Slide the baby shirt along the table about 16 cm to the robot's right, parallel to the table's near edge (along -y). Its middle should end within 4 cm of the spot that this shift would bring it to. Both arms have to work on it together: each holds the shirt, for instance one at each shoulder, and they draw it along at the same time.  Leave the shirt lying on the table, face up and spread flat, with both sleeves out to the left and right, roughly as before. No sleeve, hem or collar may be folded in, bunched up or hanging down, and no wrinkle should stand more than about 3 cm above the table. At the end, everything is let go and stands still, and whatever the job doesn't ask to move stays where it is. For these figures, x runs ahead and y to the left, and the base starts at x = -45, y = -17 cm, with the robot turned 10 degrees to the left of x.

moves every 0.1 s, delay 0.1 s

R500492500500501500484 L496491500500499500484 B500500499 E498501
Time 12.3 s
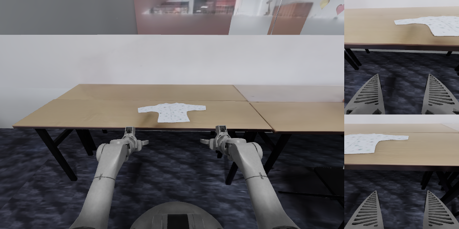C533 R564653413498562578600501502119e556598264 L448655411497563577600500504119e442598264 E500533

R500484500500501500484 L493482500500497500484
R500473502499502500478 L487471502500495500479
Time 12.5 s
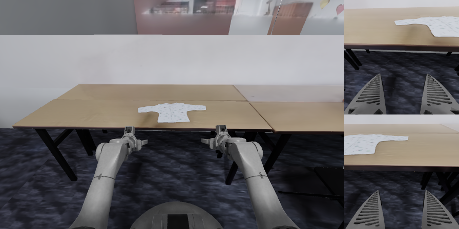C533 R564652413498562578600501501106e556598265 L447653411496564577600500505105e442598264 E500533

R500466505499504500487 L484465503500495500487
R500463512500505500478 L479462507500494500479
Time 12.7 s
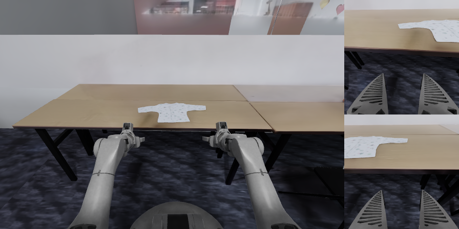C533 R564646413500563577600501500091e554598266 L445648411494564577600500508090e443598265 E500533

R500465516500504500485 L477463509500492500486
R500469525500504500478 L477467515500492500479
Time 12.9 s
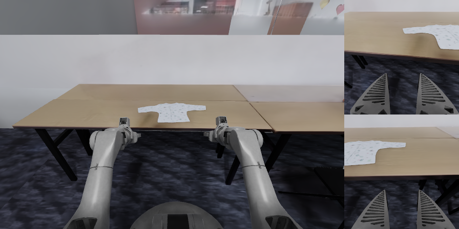C533 R564640415502564577600501497075e552596270 L440641412490564576599500513075e444597269 E500533

R501474532500505499486 L479472519500493500486
R500482537499505500485 L480481522500493500484
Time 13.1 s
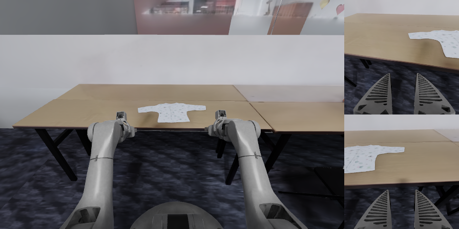C533 R564634420505564577600500493060e549593276 L436635415486564575598500518060e445596273 E500533

R499487540499504500492 L482488523500493500492
R500490536 L486493521500495500500
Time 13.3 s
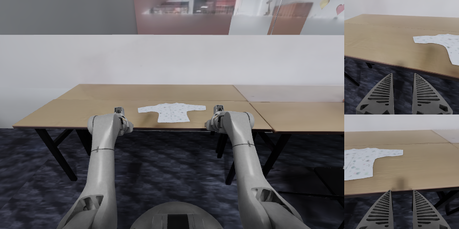C533 R564632427507565576600500490050e547588284 L432632419482565574597500523049e446594279 E500533

R500491532501502500500 L490494518500497500500
R502495518 L493497510
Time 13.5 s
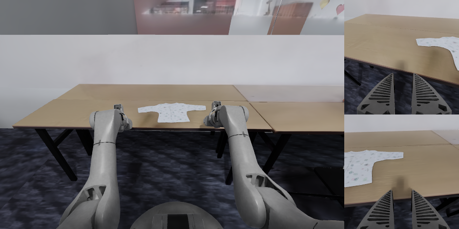C533 R563631433508565576599500489048e546585289 L429631423480565574597500526047e447592283 E500533

R500496508 L497498504
R502498502 L498500501
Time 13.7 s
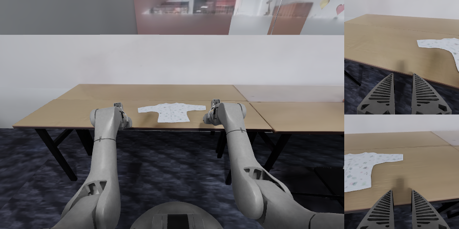C533 R563630436509565576599500488048e546583292 L429630425480565574596499527047e447591284 E500533

R503498501 L497501500
R503499501 L497501500
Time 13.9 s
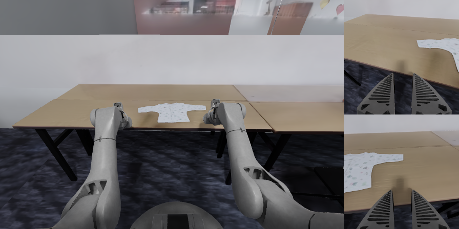C533 R563630436509565576599500488048e546582292 L429630425480565574596499527047e447591285 E500533

R503499501 L497500500
R502498501 L498500500
hold
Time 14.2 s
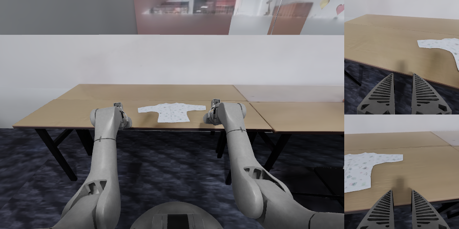C533 R563630437509564576599500488048e546582292 L428630425480565574596500527047e447590285 E500533

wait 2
B505499500
B510498500
B514498500
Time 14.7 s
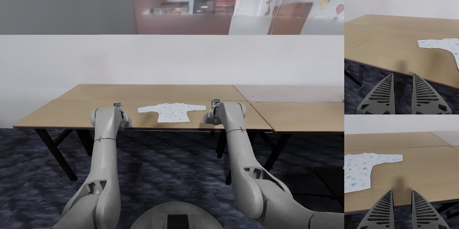C533 R564630437509564576599500488048e546582292 L428630425480565574596500527047e447590285 E500533

B518497500
B520496500
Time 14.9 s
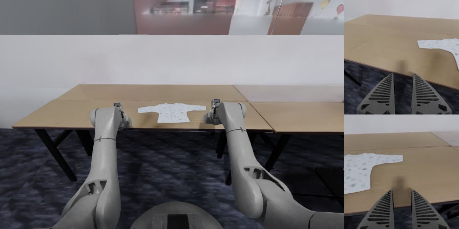C533 R564630437509564576599500488048e546582292 L428630425480565574596500527047e447590285 E500533

B521496500
B521496500
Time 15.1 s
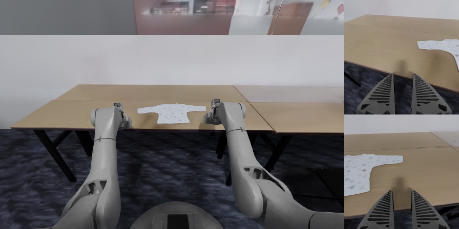C533 R564630437509564576599500488048e546582292 L428630425480565574596500527047e447590285 E500533

B521496500
B521496500
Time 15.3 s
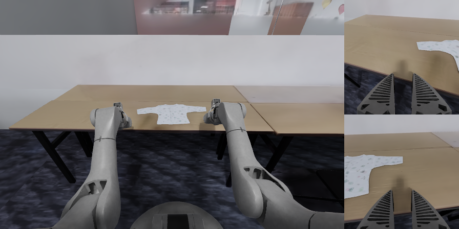C533 R564630437509564576599500488048e546582292 L428630425480565574596500527047e447590285 E500533

B521495500
B521495500
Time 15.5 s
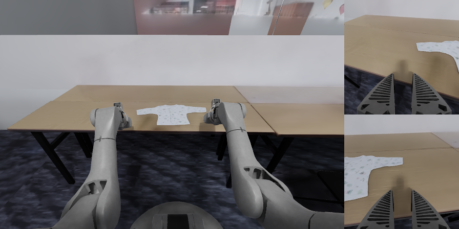C533 R564630437509564576599500488048e546582292 L428630425480565574596500527047e447590285 E500533

B521495500
B521495500
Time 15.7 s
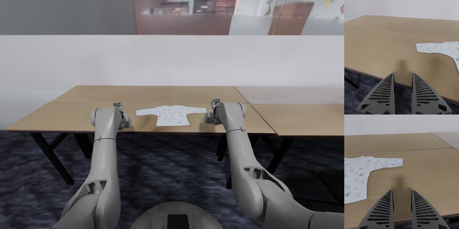C533 R564630437509564576599500488048e546582292 L428630425480565574596500527047e447590285 E500533

B521496500
B521496500
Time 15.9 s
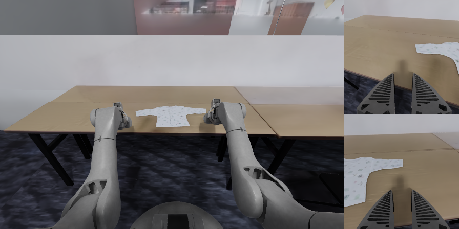C533 R564630437509564576599500488048e546582292 L428630425480565574596500527047e447590285 E500533

B521496500
B521496500
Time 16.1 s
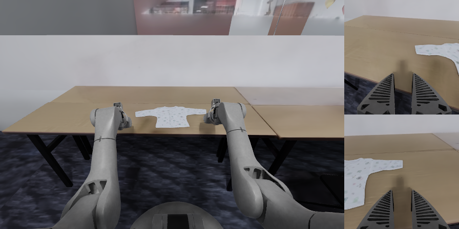C533 R564630437509564576599500488048e546582292 L428630425480565574596500527047e447590285 E500533

B521495500
B521495500
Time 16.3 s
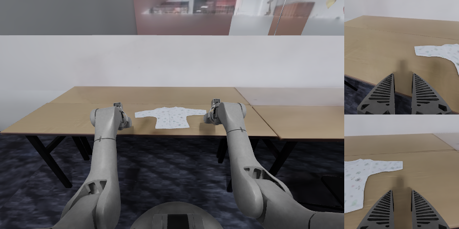C533 R564630437509564576599500488048e546582292 L428630425480565574596500527047e447590285 E500533

B521495500
B521495500
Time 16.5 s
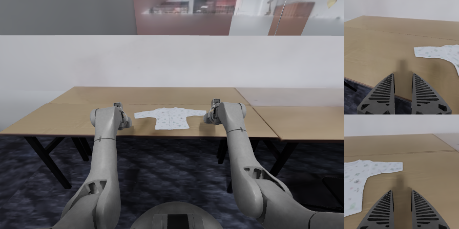C533 R564630437509564576599500488048e546582292 L428630425480565574596500527047e447590285 E500533

B521496500
B521496500
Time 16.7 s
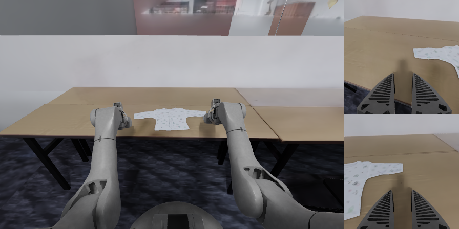C533 R564630437509564576599500488048e546582292 L428630425480565574596500527047e447590285 E500533

B521496500
B521496500
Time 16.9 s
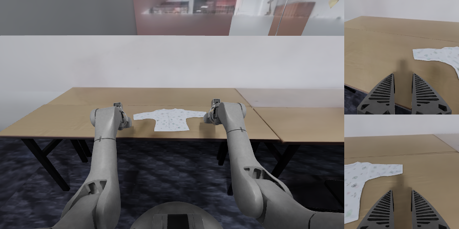C533 R564630437509564576599500488048e546582292 L428630425480565574596500527047e447590285 E500533

B521495500
B521495500
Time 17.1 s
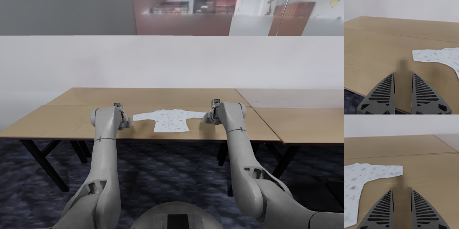C533 R564630437509564576599500488048e546582292 L428630425480565574596500527047e447590285 E500533

B521495500
B521495500
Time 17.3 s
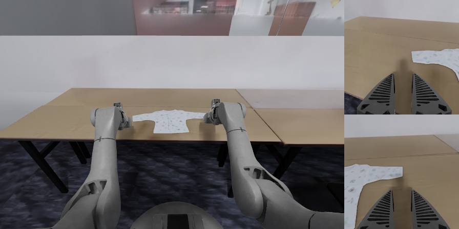C533 R564630437509564576599500488048e546582292 L428630425480565574596500527047e447590285 E500533

B521496500
B521496500
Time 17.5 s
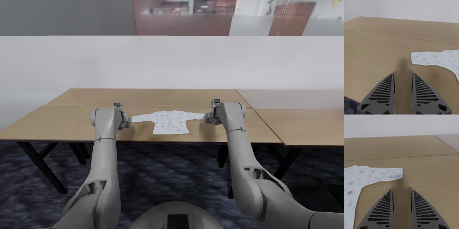C533 R564630437509564576599500488048e546582292 L428630425480565574596500527047e447590285 E500533

B521496500
B521496500
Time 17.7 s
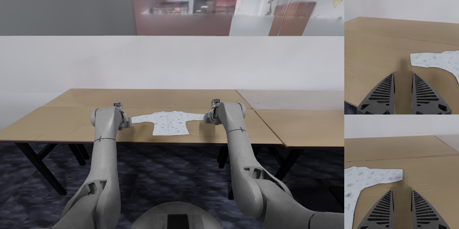C533 R564630437509564576599500488048e546582292 L428630425480565574596500527047e447590285 E500533

B521495500
B521495500
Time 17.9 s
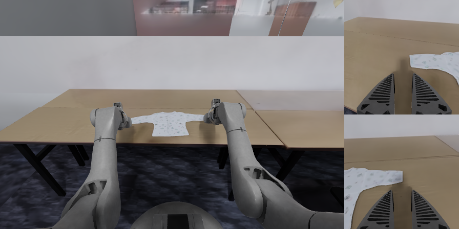C533 R564630437509564576599500488048e546582292 L428630425480565574596500527047e447590285 E500533

B521495500
B521495500
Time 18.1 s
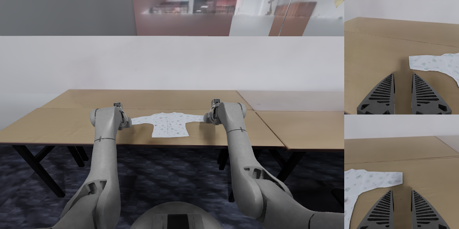C533 R564630437509564576599500488048e546582292 L428630425480565574596500527047e447590285 E500533

B521496500
B521496500
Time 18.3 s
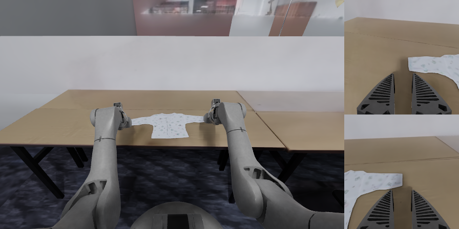C533 R564630437509564576599500488048e546582292 L428630425480565574596500527047e447590285 E500533

B521496500
B521496500
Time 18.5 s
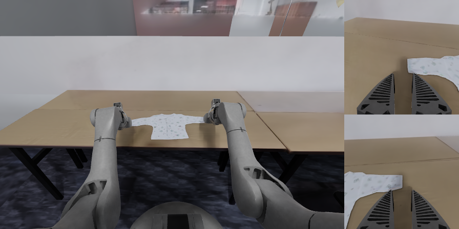C533 R564630437509564576599500488048e546582292 L428630425480565574596500527047e447590285 E500533

B521495500
B521495500
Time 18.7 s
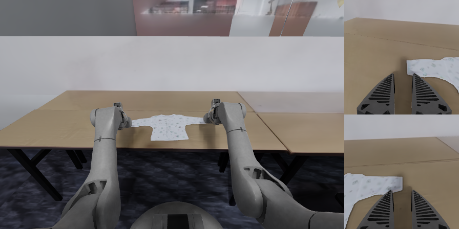C533 R564630437509564576599500488048e546582292 L428630425480565574596500527047e447590285 E500533

B521495500
B521495500
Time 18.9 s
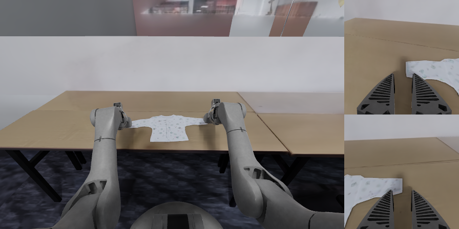C533 R564630437509564576599500488048e546582292 L428630425480565574596500527047e447590285 E500533

B521496500
B521496500
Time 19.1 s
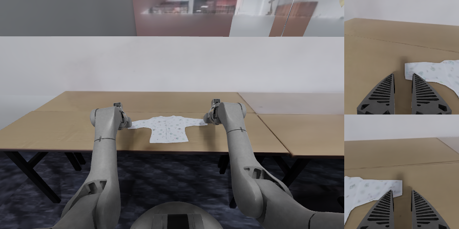C533 R564630437509564576599500488048e546582292 L428630425480565574596500527047e447590285 E500533

B516497500
B512497500
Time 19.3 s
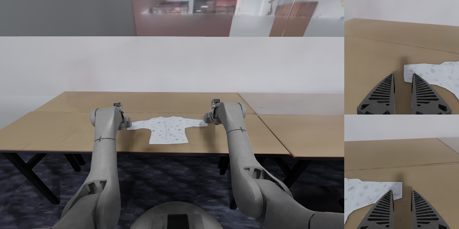C533 R564630437509564576599500488048e546582292 L428630425480565574596500527047e447590285 E500533

B507498500
hold
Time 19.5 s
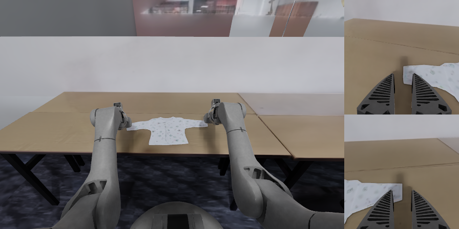C533 R564630437509564576599500488048e546582292 L428630425480565574596500527047e447590285 E500533

hold
hold
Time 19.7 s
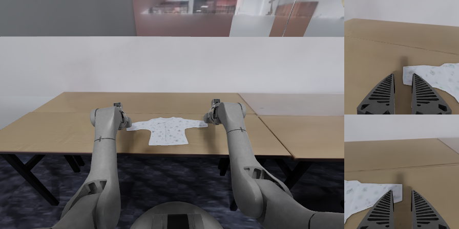C533 R564630437509564576599500488048e546582292 L428630425480565574596500527047e447590285 E500533

hold
R500505505 L499504505
R500509510 L499508511
R500514515 L497512517
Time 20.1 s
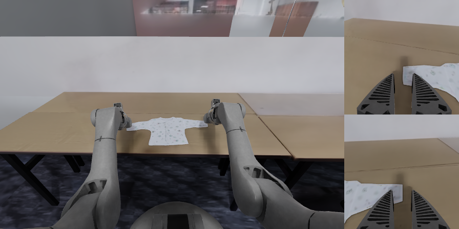C533 R564631438509564576599500488048e546582293 L428631426479565573596500527047e446590285 E500533

R501516519 L497515521501500500500
R501517518500501500500 L497516521
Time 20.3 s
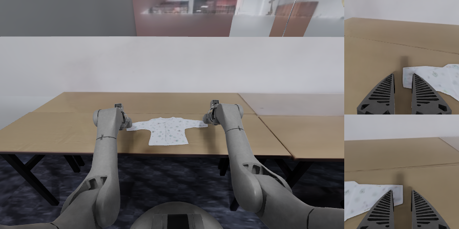C533 R564634441510564576599500488048e546580295 L427634430479565573596500527047e446589287 E500533

R500516517 L499516520501501500500
R498514511 L500514513
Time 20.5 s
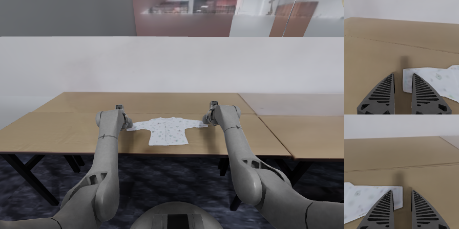C533 R564638444510564576599499487048e547578298 L426638433479564574596501527047e445587289 E500533

R498512506 L501512507
R499509503e508502501 L502508503
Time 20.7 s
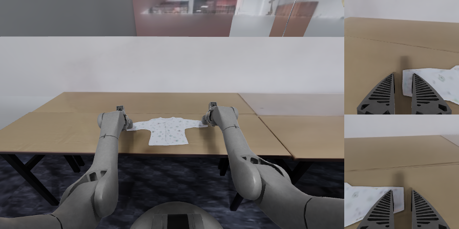C533 R564640446510564576599499487048e547577299 L425641436479564574596501527047e444586290 E500533

R500506501e508503500 L503504502
R503503500 L503502501
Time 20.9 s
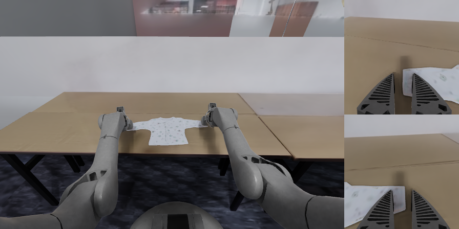C533 R564642447510564576599500487048e548577300 L425642436479564574596501527047e444586291 E500533

R500502500 L503502501
R498503500 L503501501
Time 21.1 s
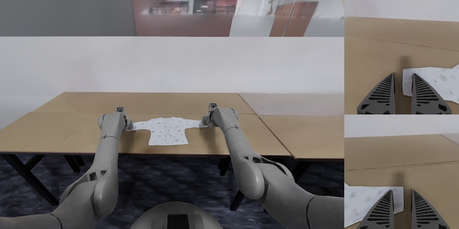C533 R564642447510564576599500487048e549577300 L425642436479564574596501527047e444586291 E500533

R498502500 L503501500
R498501500 L504501500
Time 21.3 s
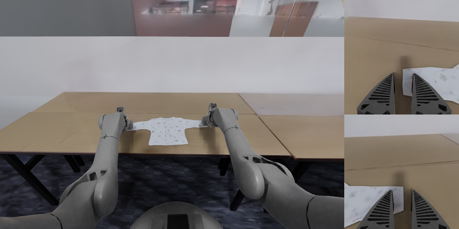C533 R564642447510564576599500487048e549577300 L425642436479564574596501527047e444586291 E500533

R498501499 L504500500
R498501500 L503501500
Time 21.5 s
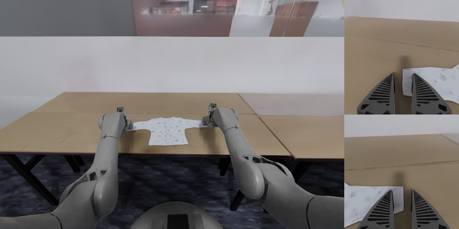C533 R564642447510564576599500487048e549577300 L425642436479564574596501527047e444586291 E500533

R499501500
R499501499
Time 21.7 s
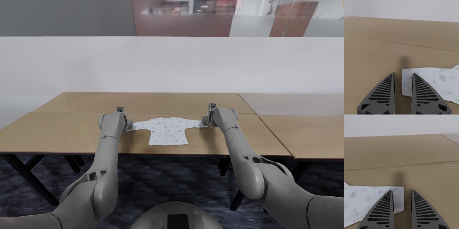C533 R564642447510564576599500487048e549577300 L426642436479564574596500527047e444586291 E500533

hold
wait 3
R500501500500500500460 L500500500500500500460
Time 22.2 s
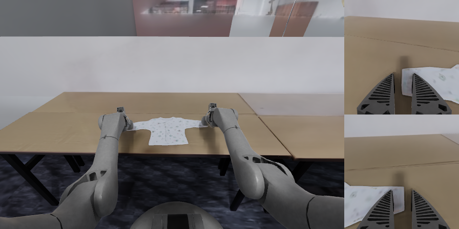C533 R564642447510564576599500487048e549577300 L426642436479564574596500527047e444586290 E500533

R500502499500500500460 L500500500500500500460
R500502499500500500472 L498500500500500501472
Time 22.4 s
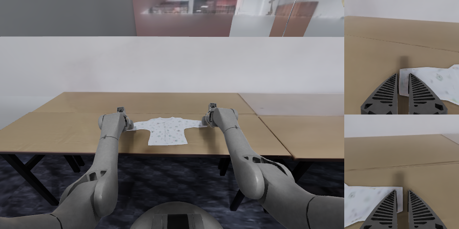C533 R564642447510564576599500487018e549577300 L426642437480563575596500526018e444586290 E500533

R500501500500500500492 L499502499499500501492
R500500501500500500492 L499501499499500500492
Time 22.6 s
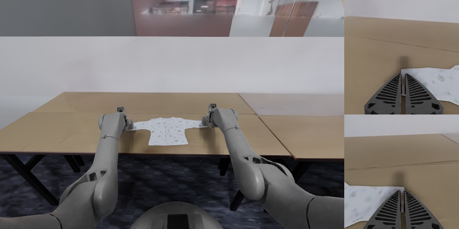C533 R564642447510564576599500487008e549577299 L426642436480564575596500526008e444586290 E500533

R500500501500500500492 L499500500500500500492
hold
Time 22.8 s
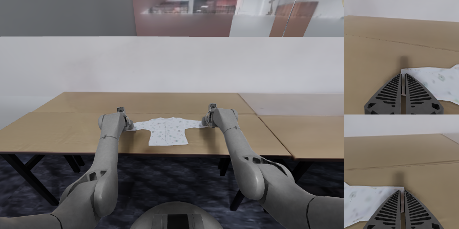C533 R564642447510564576599500487008e549577299 L426642436480564574596500526008e444586291 E500533

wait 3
R505494500 L505495500
R510490499 L511492499
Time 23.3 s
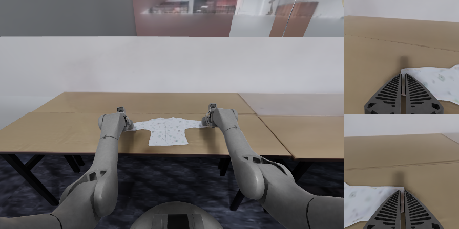C533 R564642447510564576599500487008e549577299 L426642436480564574596500526008e444586290 E500533

R520493498 L520494498
R527500496 L527498497
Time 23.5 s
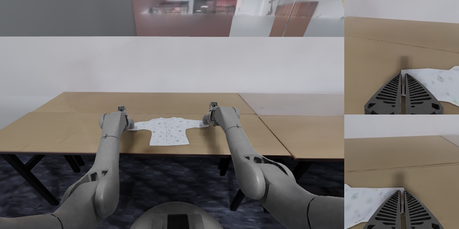C533 R566639447510564576599500487008e550578300 L428641436480564574596500527008e445587290 E500533

R535504493 L535500496
R539504493 L538500496
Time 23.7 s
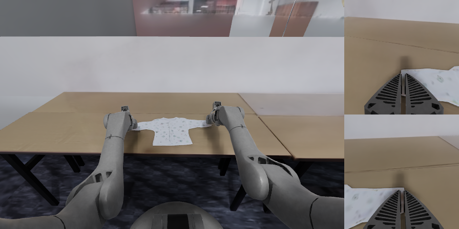C533 R571639447510564576599500487008e553578300 L434640435479564574596500527008e448587290 E500533

R542504493 L542500496
R543503493 L543500496e514500499
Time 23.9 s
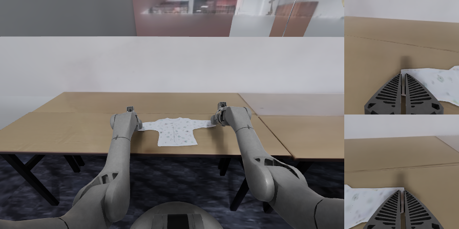C533 R579639446510564576599500487008e557579299 L441641435479564574596500527008e452588289 E500533

R543503493 L542500496e511500499
R541503493 L539501496
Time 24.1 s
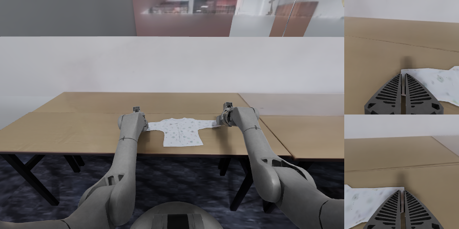C533 R587639445510564576599500487008e561580299 L450640434479564574596501527008e456588289 E500533

R537503493 L536501496
R534504493 L534501497
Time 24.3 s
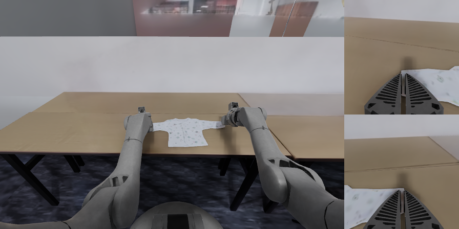C533 R594639445510564576599500487008e565580299 L457640433479564574596500527008e458588289 E500533

R525504495 L525501498e501498503
R519503496 L518500498e495498504
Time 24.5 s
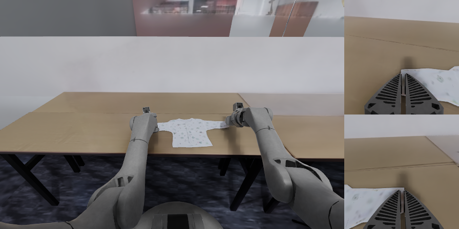C533 R600639444510564576599500487008e568580299 L463640433479564574596500527008e461587289 E500533

R508502498 L506501499
R504501499 L502501500
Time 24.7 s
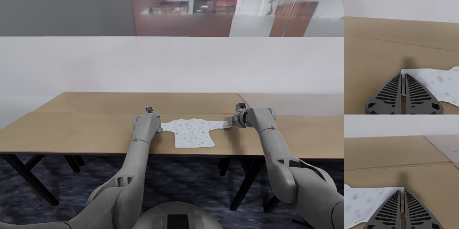C533 R603640443510564576599499487008e570580299 L465640432479564574596500526008e460587289 E500533

R502501499
hold
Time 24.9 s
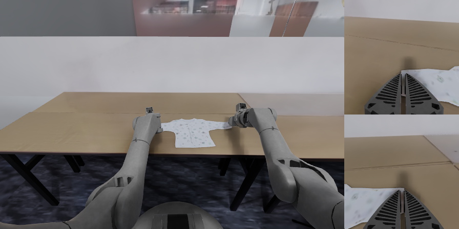C533 R603640443510564576599500487008e570580299 L465640432479564574596500526008e460587289 E500533

hold
hold
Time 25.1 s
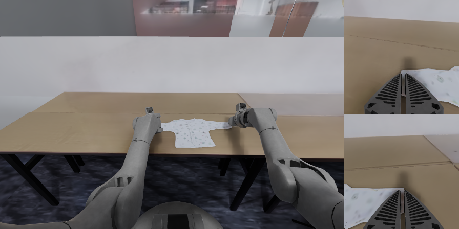C533 R603640443510564576599500487008e570580299 L466640432480564574596500527008e459587289 E500533

hold
R500501499500500500519 L501500500500500500519
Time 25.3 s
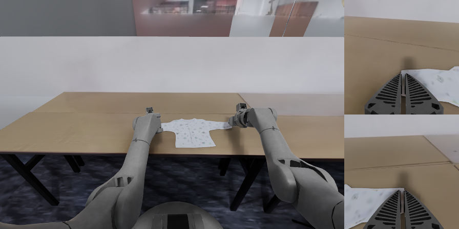C533 R603640443510564576599500487008e570580299 L466640432480564574596500526008e459587289 E500533

R500501499500500500519 L500500500500500500519
R500500500500500500516 L500500500500500500516
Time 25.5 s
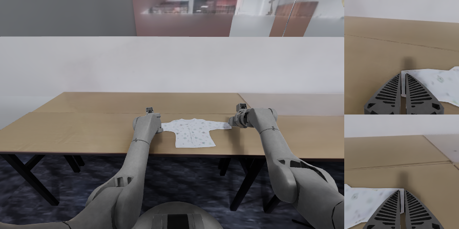C533 R604640443510564576599500487016e570580299 L466640432480564574596500527017e460587289 E500533

hold
hold
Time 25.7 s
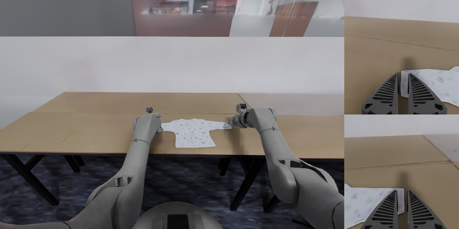C533 R604640443510564576599500487025e570580299 L466640432480564574596500527025e460587289 E500533

hold
hold
R500493499501500500522 L501494498501500500522
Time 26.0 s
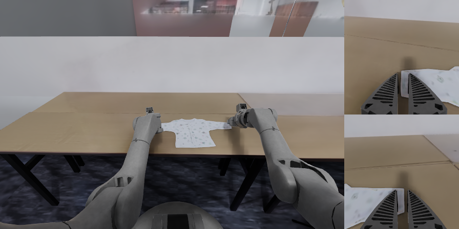C533 R604640443510564576599500487025e570580299 L466640432480564574596500527026e460587289 E500533

R499487497502500500522 L501487496502500501522
R498481486503500500512 L503478488503500501512
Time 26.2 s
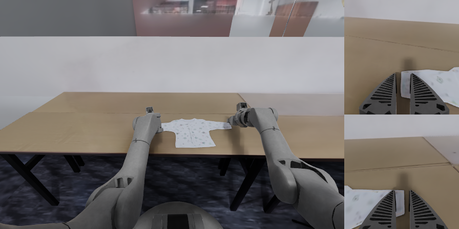C533 R604637443510563577599500487040e570581298 L466639432479563575596500527041e460588288 E500533

R497476478504500499500 L505472481504500501500e496511483
R496478471504500499500 L505474474504500502500e494513478
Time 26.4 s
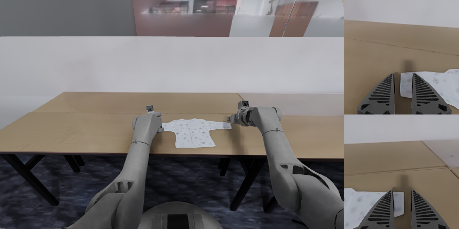C533 R603632441510560579599500487046e571584295 L468633430480561577596499526047e460589286 E500533

R494482466503500499500 L502478470504500502500
R495490470502500500500 L503486473503500501500
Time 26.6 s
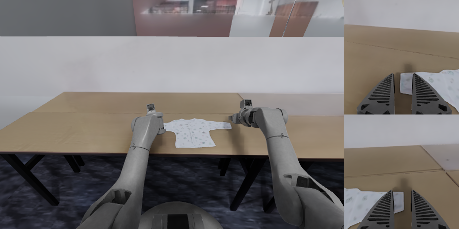C533 R603626435511557581599500487046e570588289 L469627425479558579597500526047e459592281 E500533

R496496476501500500500 L503492478
R498501486 L501497488
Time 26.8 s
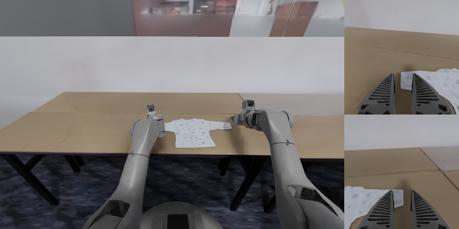C533 R602623430511556582599500487046e570591284 L470624420479556580597500526047e460594277 E500533

R499503494 L499499496e494502498
R500503498 L498500499e493501500
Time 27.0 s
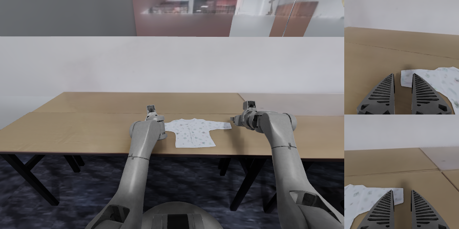C533 R602623428511555583599500487046e570592282 L471624418479556580597500526047e460595275 E500533

R500503498 L497498500
R500503498 L499497501
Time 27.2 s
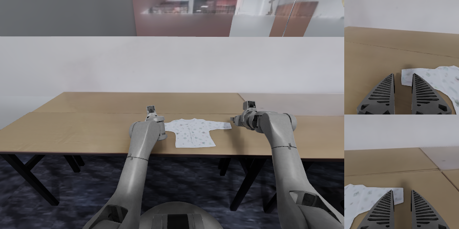C533 R602623428511556582599500487046e570592282 L470625417478557580597500526047e459595275 E500533

R500503498 L500498501
R500502499
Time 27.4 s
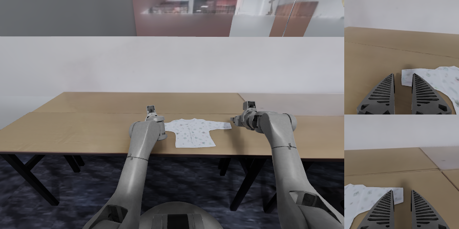C533 R602623428511556582599500487046e570592282 L470624417478556580597500526047e459595275 E500533

hold
hold
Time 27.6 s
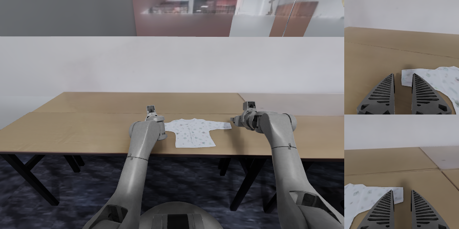C533 R602623428511556582599500487046e570592282 L470624417478556580597500526047e459595275 E500533

hold
hold
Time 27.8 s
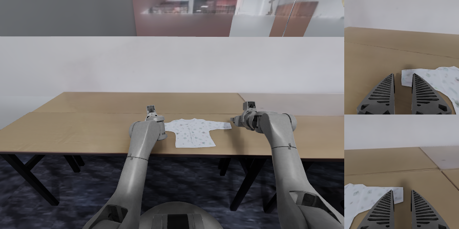C533 R602623428511556582599500487046e570592282 L470624417478556580597500526047e459595275 E500533

hold
hold
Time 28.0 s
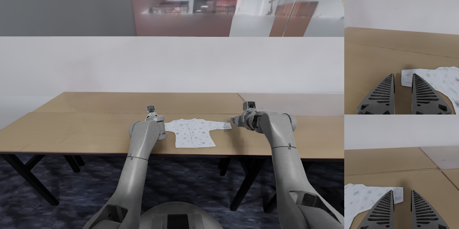C533 R602623428511556582599500487046e570592282 L470624418478556580597500526047e459595275 E500533

hold
hold
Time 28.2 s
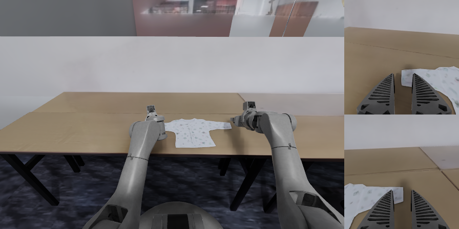C533 R602623428511556582599500487046e570592282 L470624418478556580597500526047e459595275 E500533

hold
hold
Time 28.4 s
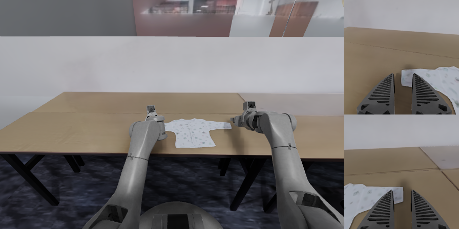C533 R602623428511556582599500487046e570592282 L470624418478556580597500526047e459595275 E500533

hold
hold
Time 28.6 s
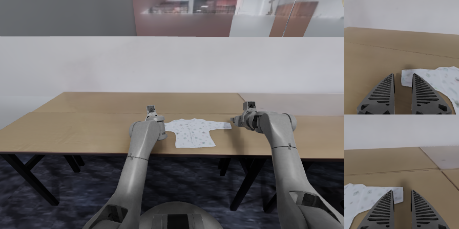C533 R602623428511556582599500487046e570592282 L470624418478556580597500526047e459595276 E500533

done
